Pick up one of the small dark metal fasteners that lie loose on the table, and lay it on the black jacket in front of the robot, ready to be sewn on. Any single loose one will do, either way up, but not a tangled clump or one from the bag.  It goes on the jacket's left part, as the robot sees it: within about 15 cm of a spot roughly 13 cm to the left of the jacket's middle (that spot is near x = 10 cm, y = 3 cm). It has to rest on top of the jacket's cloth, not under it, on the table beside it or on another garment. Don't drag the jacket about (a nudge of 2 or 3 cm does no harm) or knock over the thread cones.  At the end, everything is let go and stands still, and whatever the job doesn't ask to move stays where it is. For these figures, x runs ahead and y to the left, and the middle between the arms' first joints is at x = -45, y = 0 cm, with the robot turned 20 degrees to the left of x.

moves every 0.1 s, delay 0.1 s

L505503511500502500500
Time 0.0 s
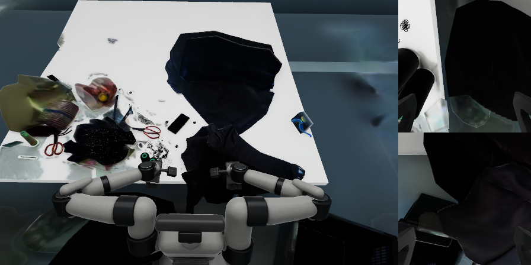C555 R544778368502600503500497600089e597691313 L449779368498600501501501400089e397692314

L513507521500505499500
L522511536500509499500
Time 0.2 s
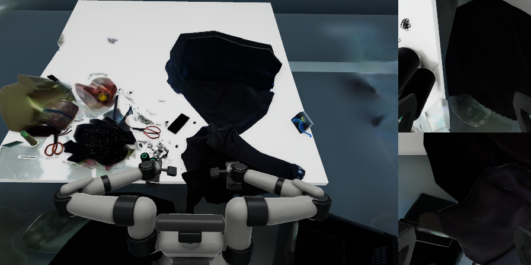C555 R544778368502600503500497600089e597691313 L449780371498600501500501400089e397693315

L528513544500512499500
L531514548500512498500
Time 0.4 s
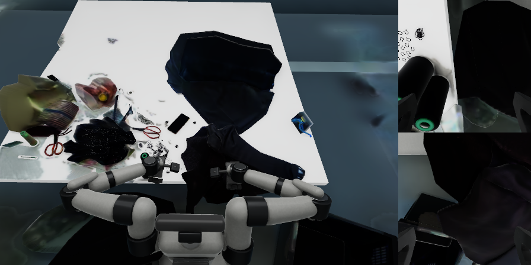C555 R544778368502600503500497600089e597691313 L453783379497600501494501400089e400697321

L532514548499512498500
L530514544499511499500
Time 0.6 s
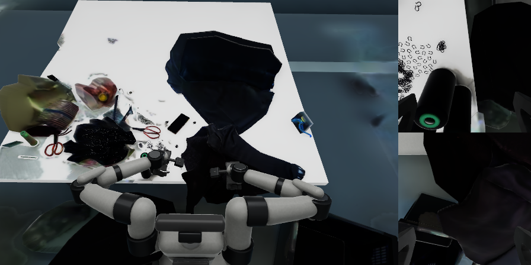C555 R544778368502600503500497600089e597691313 L458785389498600501486501401089e404701328

L529514538499510499500
L525511529499508498500
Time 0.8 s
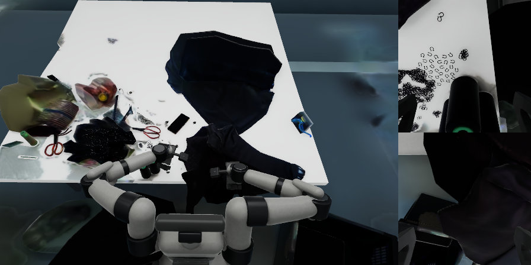C555 R544778368502600503500497600089e597691313 L462788398498600501480501402089e410705334

L519508522500507499500
L514506513499505499500
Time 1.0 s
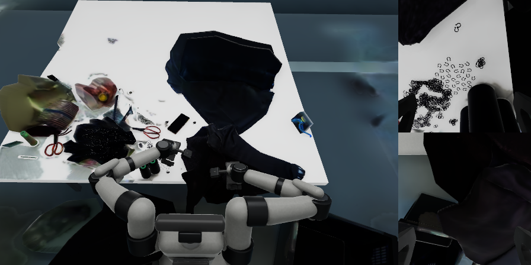C555 R544778368502600503500497600089e597691313 L467790404499600501475501403089e414709338

L510504508499503499500
L507502504
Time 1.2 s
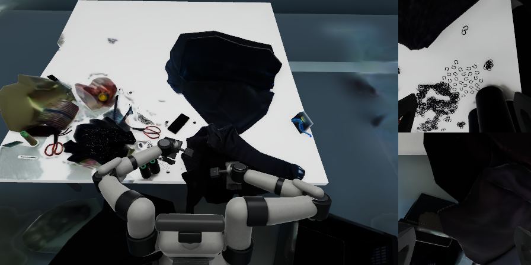C555 R544778368502600503500497600089e597691313 L468791407499600501472501404089e416710340

L505501500
L503501499
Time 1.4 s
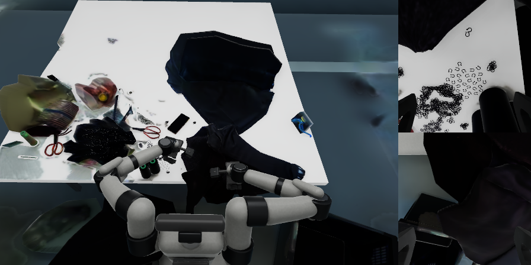C555 R544778368502600503500497600089e597691313 L469791407499600501472501404089e416710340

L503501499
L503501499
L502501499
hold
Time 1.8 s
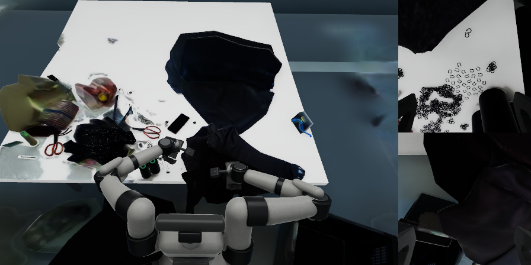C555 R544778368502600503500497600089e597691313 L469791407500600501471501404089e416710340

hold
hold
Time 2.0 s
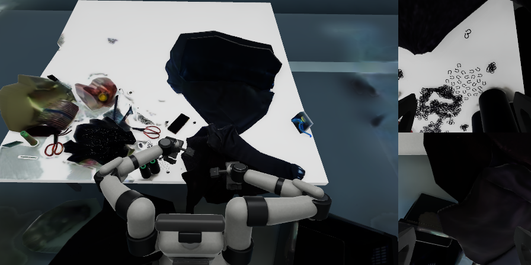C555 R544778368502600503500497600089e597691313 L469791407500600501471501404089e416710340

L497509503500501500460
L492519506500501500460
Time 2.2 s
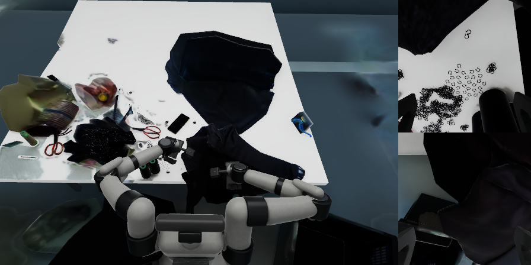C555 R544778368502600503500497600089e597691313 L469792408500600501471501404082e417711341

L487534508500501500460
L486543509500502500468
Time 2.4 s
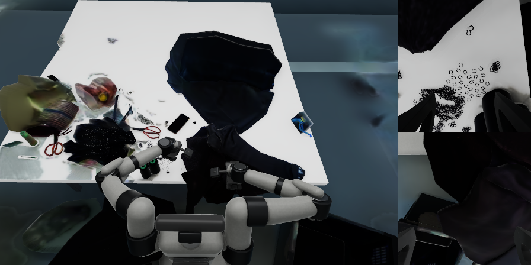C555 R544778368502600503500497600089e597691313 L467796409499600501470500405046e417713341

L491544506499502500484
L498540502
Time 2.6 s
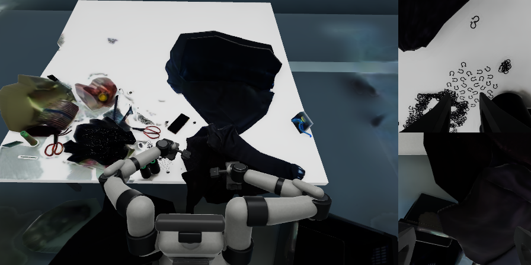C555 R544778368502600503500497600089e597691313 L463805411499600500469500405023e419718341

L504529501
L504521500
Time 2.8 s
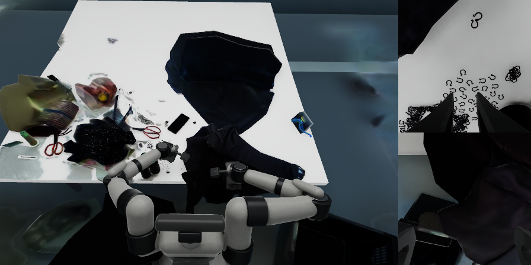C555 R544778368502600503500497600089e597691313 L463813411498600499468499405021e422722342

L503512501
L501507502
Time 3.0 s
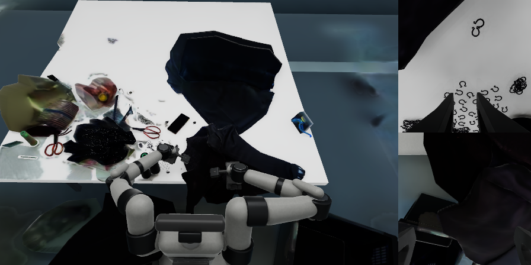C555 R544778368502600503500497600089e597691313 L463816411499600499468499405021e423724342

L501503502
hold
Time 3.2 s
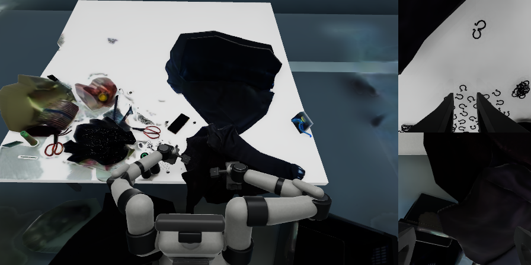C555 R544778368502600503500497600089e597691313 L463818411499600499468499405021e424725342

hold
hold
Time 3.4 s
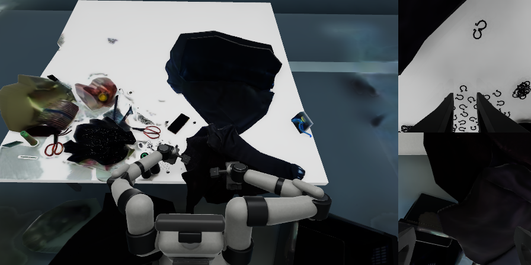C555 R544778368502600503500497600089e597691313 L463818411499600499468499405021e424725342

hold
hold
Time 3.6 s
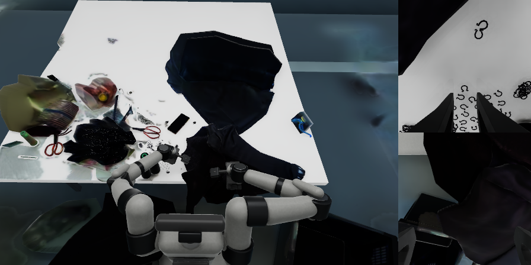C555 R544778368502600503500497600089e597691313 L463818412499600500468499405021e424725342

L501505499
L501510499
L501512498
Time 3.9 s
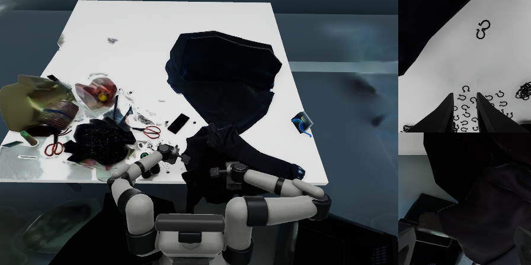C555 R544778368502600503500497600089e597691313 L463819412499600500468500405021e424725342

L501510498
L501505500
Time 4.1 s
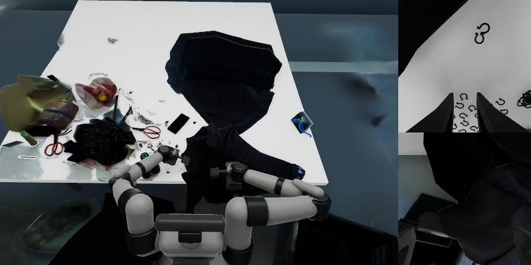C555 R544778368502600503500497600089e597691313 L463821411499600500468500405021e425727342

L501503501
L500502501
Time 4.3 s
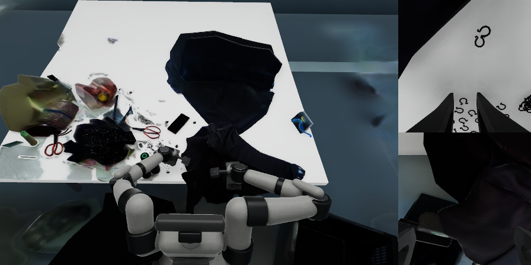C555 R544778368502600503500497600089e597691313 L463822411499600500468500405021e425727342

L500502500
L500502499501500500495
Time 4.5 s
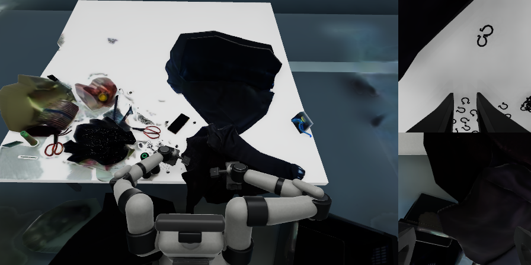C555 R544778368502600503500497600089e597691313 L463822412499600500468500405021e426727342

L500502499501500500495
L500502498500500500495
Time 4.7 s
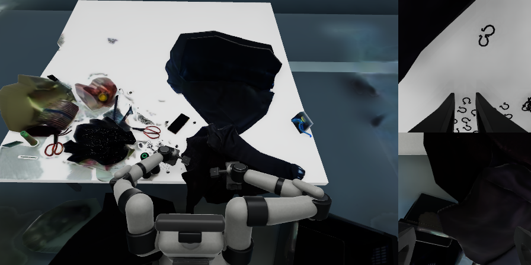C555 R544778368502600503500497600089e597691313 L464822412499600501468500405018e425727342

L500502498499500500495
L500502498500500500495
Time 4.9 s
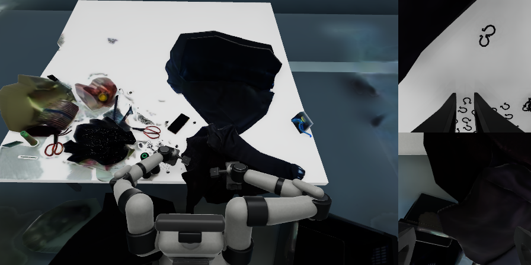C555 R544778368502600503500497600089e597691313 L464822412500600501468501405015e425727342

L499502498500500500495
L500501498499500500495
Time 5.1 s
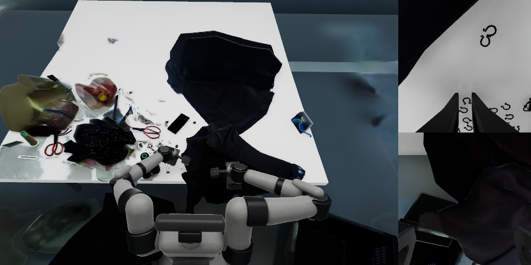C555 R544778368502600503500497600089e597691313 L464822412500600501468501405010e426727342

L501501499499500500495
L500501499500500500495
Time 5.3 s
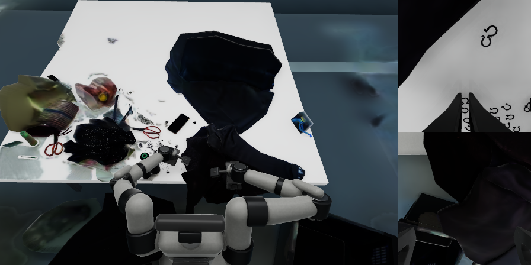C555 R544778368502600503500497600089e597691313 L464822412500600501468501405006e425728342

L499501498499500500495
L500501499499500500495
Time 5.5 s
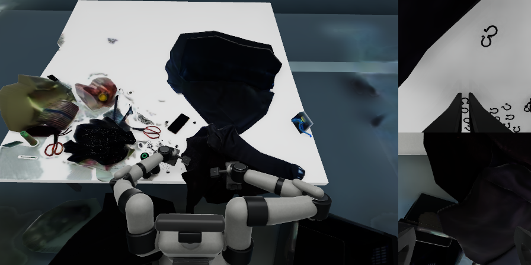C555 R544778368502600503500497600089e597691313 L464822412500600501468501405006e425728342

L501500499500500500507
L499501499
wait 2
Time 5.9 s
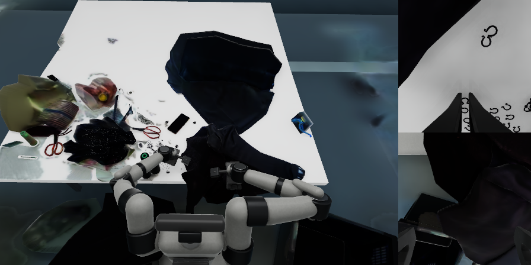C555 R544778368502600503500497600089e597691313 L464822412500600501468501405006e426728342

L501496499
L502492499
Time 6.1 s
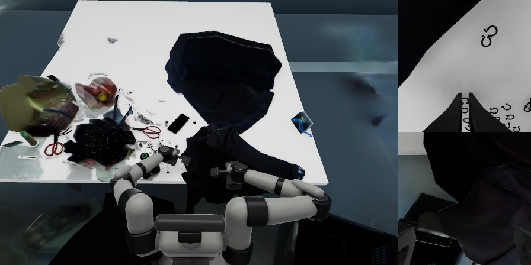C555 R544778368502600503500497600089e597691313 L464822412500600501468501405006e425728342

L506477500
L508463502
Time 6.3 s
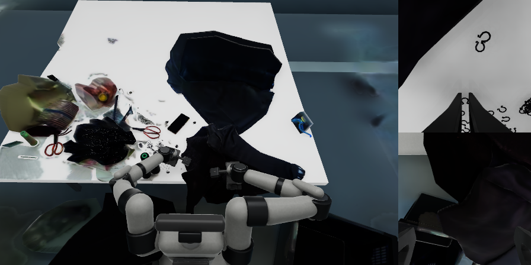C555 R544778368502600503500497600089e597691313 L465821410500600500467500406006e425727342

L520450507
L528447507
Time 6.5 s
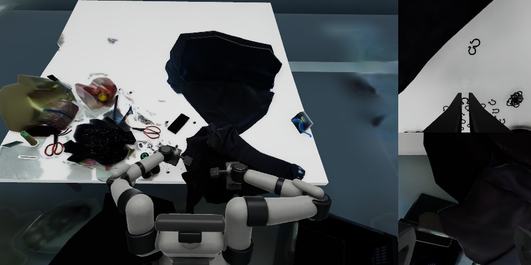C555 R544778368502600503500497600089e597691313 L467814410500600500467499405006e423724342

L542456504501502500500
L553465502
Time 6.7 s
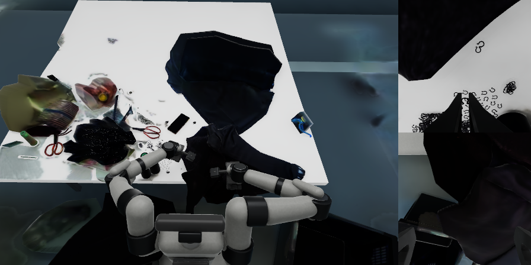C555 R544778368502600503500497600089e597691313 L473805411499600500468500405006e424720344

L561476500
L563483500
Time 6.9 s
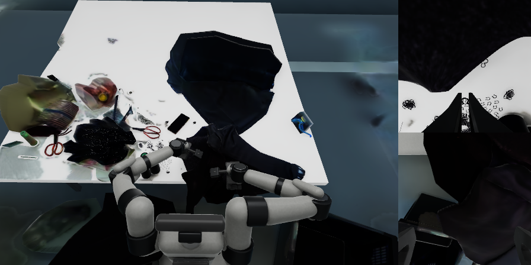C555 R544778368502600503500497600089e597691313 L483800410499600500467500406006e428719346

L557491501501502499500
L550496503
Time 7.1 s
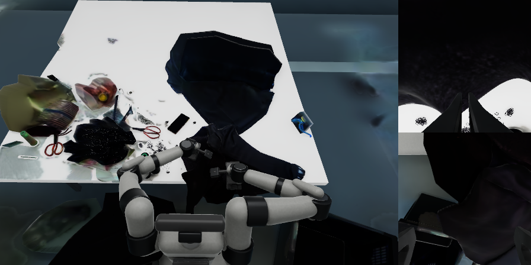C555 R544778368502600503500497600089e597691313 L496798409500600499466500406006e435720349

L537499502
L528500501501501501500
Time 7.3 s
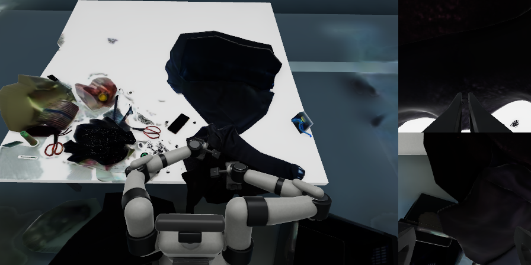C555 R544778368502600503500497600089e597691313 L505797409501600500465500406006e442721351

L518500501
L511499502
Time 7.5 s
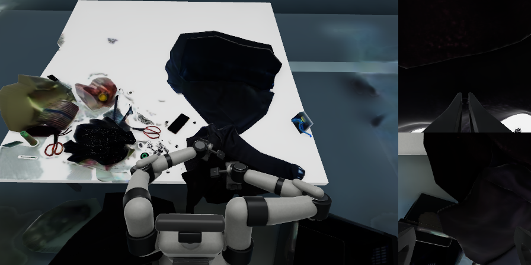C555 R544778368502600503500497600089e597691313 L510798408500600500464500407006e446721352

L505498502
L500498502
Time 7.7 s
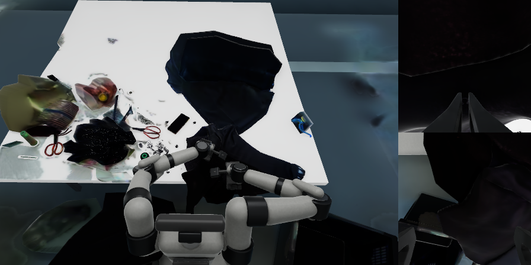C555 R544778368502600503500497600089e597691313 L512798408500600500464500407006e448722352

L499498502
L499497503
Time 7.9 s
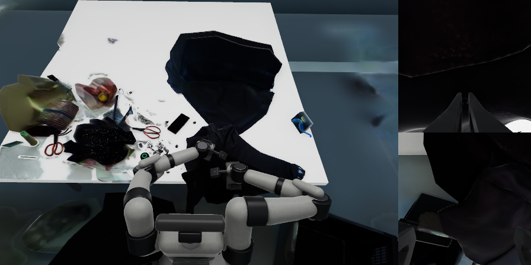C555 R544778368502600503500497600089e597691313 L512798408500600500464500407006e448722352

L499497503
L499497503
L499498502
L500499502
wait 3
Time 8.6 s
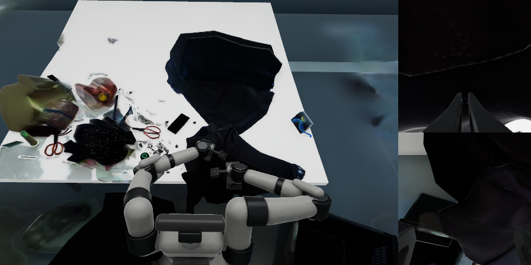C555 R544778368502600503500497600089e597691313 L512798409500600500465500406006e448722352

hold
L503509500
L505519500
L507524499
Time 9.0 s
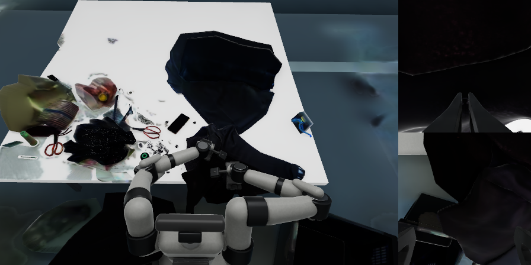C555 R544778368502600503500497600089e597691313 L512800409499600501465501406006e449722352

L507524498
L506515499
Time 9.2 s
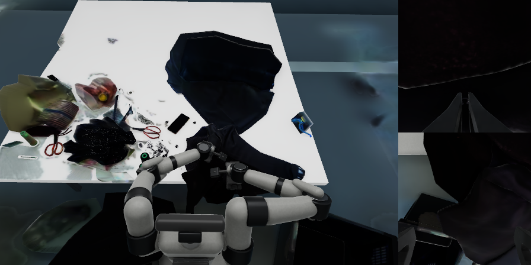C555 R544778368502600503500497600089e597691313 L513805409498600501465500406006e452725351

L505508499
L503503501
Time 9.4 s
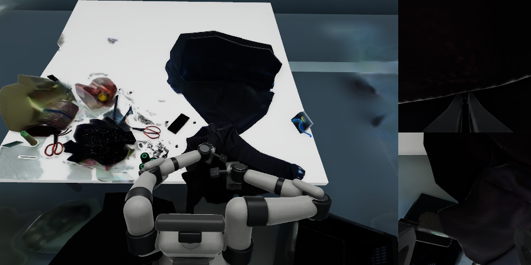C555 R544778368502600503500497600089e597691313 L513808408498600500465500406006e453726351

L502501501
hold
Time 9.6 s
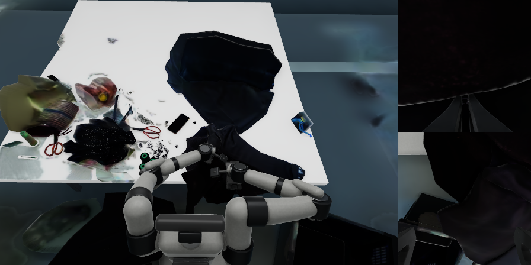C555 R544778368502600503500497600089e597691313 L514808409498600500465500406006e453726351

hold
hold
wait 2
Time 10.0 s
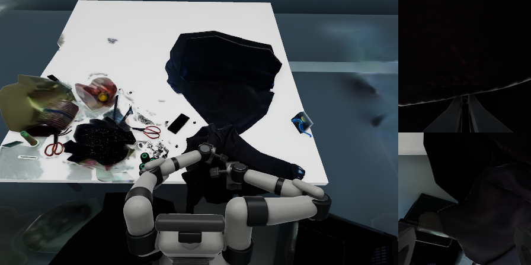C555 R544778368502600503500497600089e597691313 L514808409499600501465500406006e454726351

hold
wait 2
L500500500500500499519
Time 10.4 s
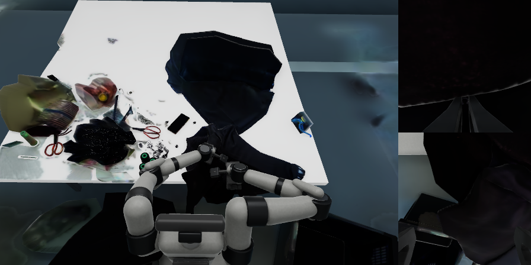C555 R544778368502600503500497600089e597691313 L514808409499600501465500406006e453726351

L500500500500500500519
L500497499500500500512
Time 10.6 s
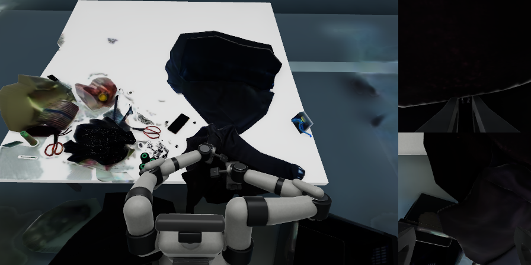C555 R544778368502600503500497600089e597691313 L514808409499600501465501406018e453726351

L500495499
L496482500500500500540
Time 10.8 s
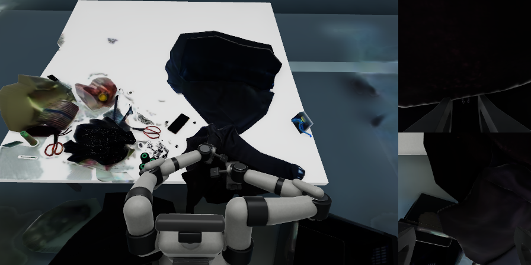C555 R544778368502600503500497600089e597691313 L515808409500600501464501407024e453726351

L489470501499500500540
L483469503500500500540
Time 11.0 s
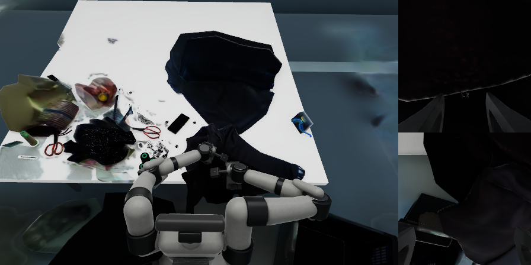C555 R544778368502600503500497600089e597691313 L514804409500600501464501407048e451725351

L480476502500499501533
L480484501499499501521
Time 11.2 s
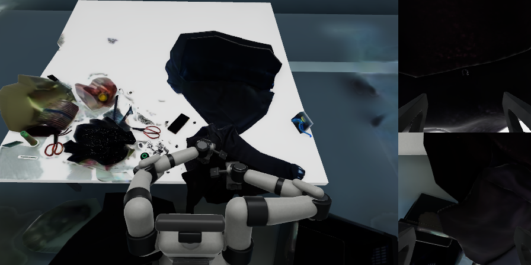C555 R544778368502600503500497600089e597691313 L511797410500600502463502407076e447721352

L485489500499499501508
L492493500
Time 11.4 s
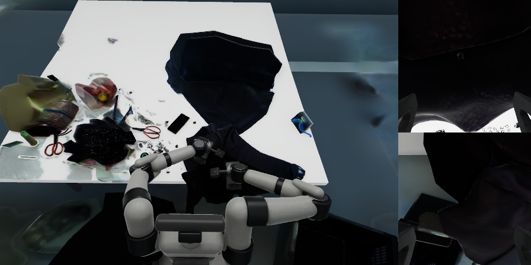C555 R544778368502600503500497600089e597691313 L508795410499600501464501407089e445720352

L499496499
L501499498
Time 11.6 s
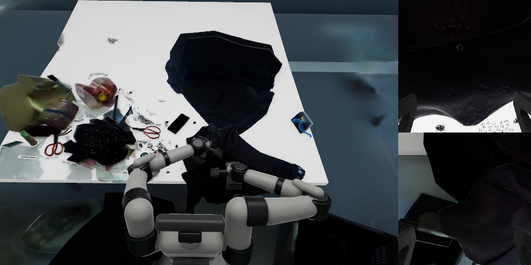C555 R544778368502600503500497600089e597691313 L507794410499600502464501407089e444719352

L500499498
L500499498
L500499498
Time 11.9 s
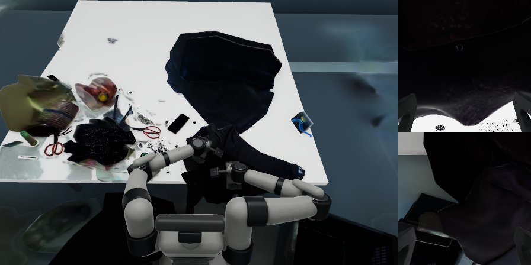C555 R544778368502600503500497600089e597691313 L507794410499600501464501407089e444719352

hold
hold
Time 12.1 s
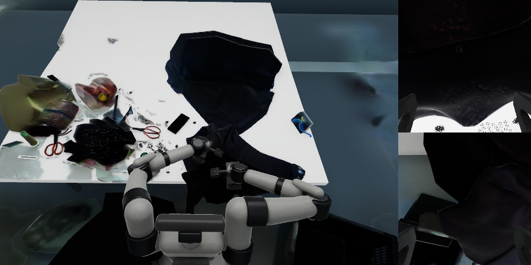C555 R544778368502600503500497600089e597691313 L507794410499600501464501407089e443719352

hold
hold
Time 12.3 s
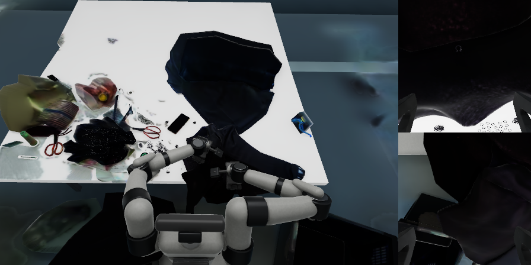C555 R544778368502600503500497600089e597691313 L507794410499600501464501407089e443719352

hold
hold
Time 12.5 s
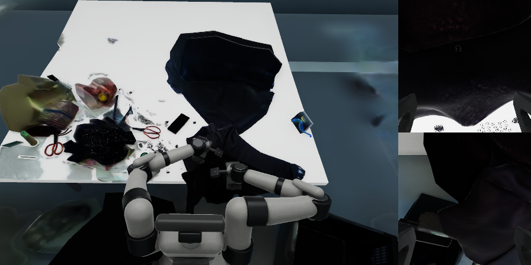C555 R544778368502600503500497600089e597691313 L507794410499600501464500407089e443719352

hold
hold
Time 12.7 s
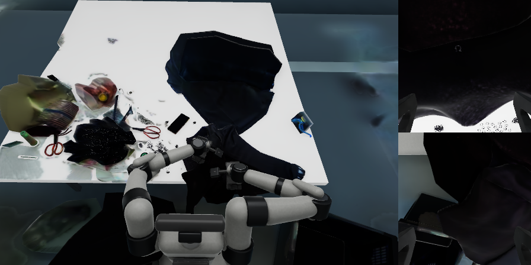C555 R544778368502600503500497600089e597691313 L507794410499600501464500407089e443719352

hold
hold
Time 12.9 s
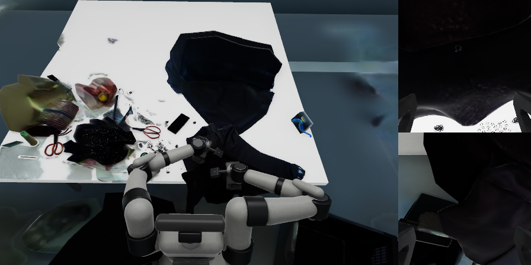C555 R544778368502600503500497600089e597691313 L507794410499600501464500407089e443719352

hold
hold
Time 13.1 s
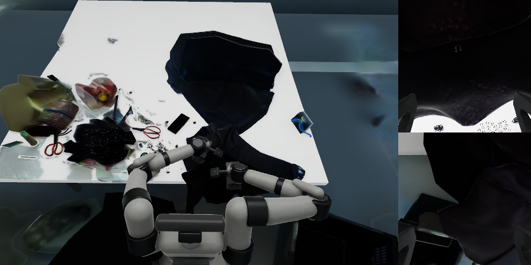C555 R544778368502600503500497600089e597691313 L507794410499600501464500407089e443719352

hold
hold
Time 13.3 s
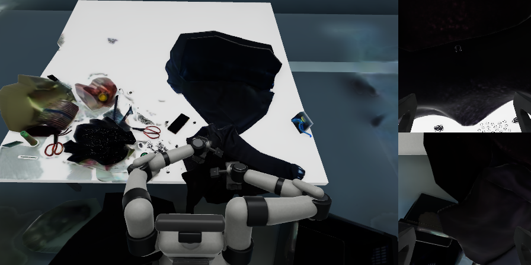C555 R544778368502600503500497600089e597691313 L507794410499600501464500407089e443719352

done
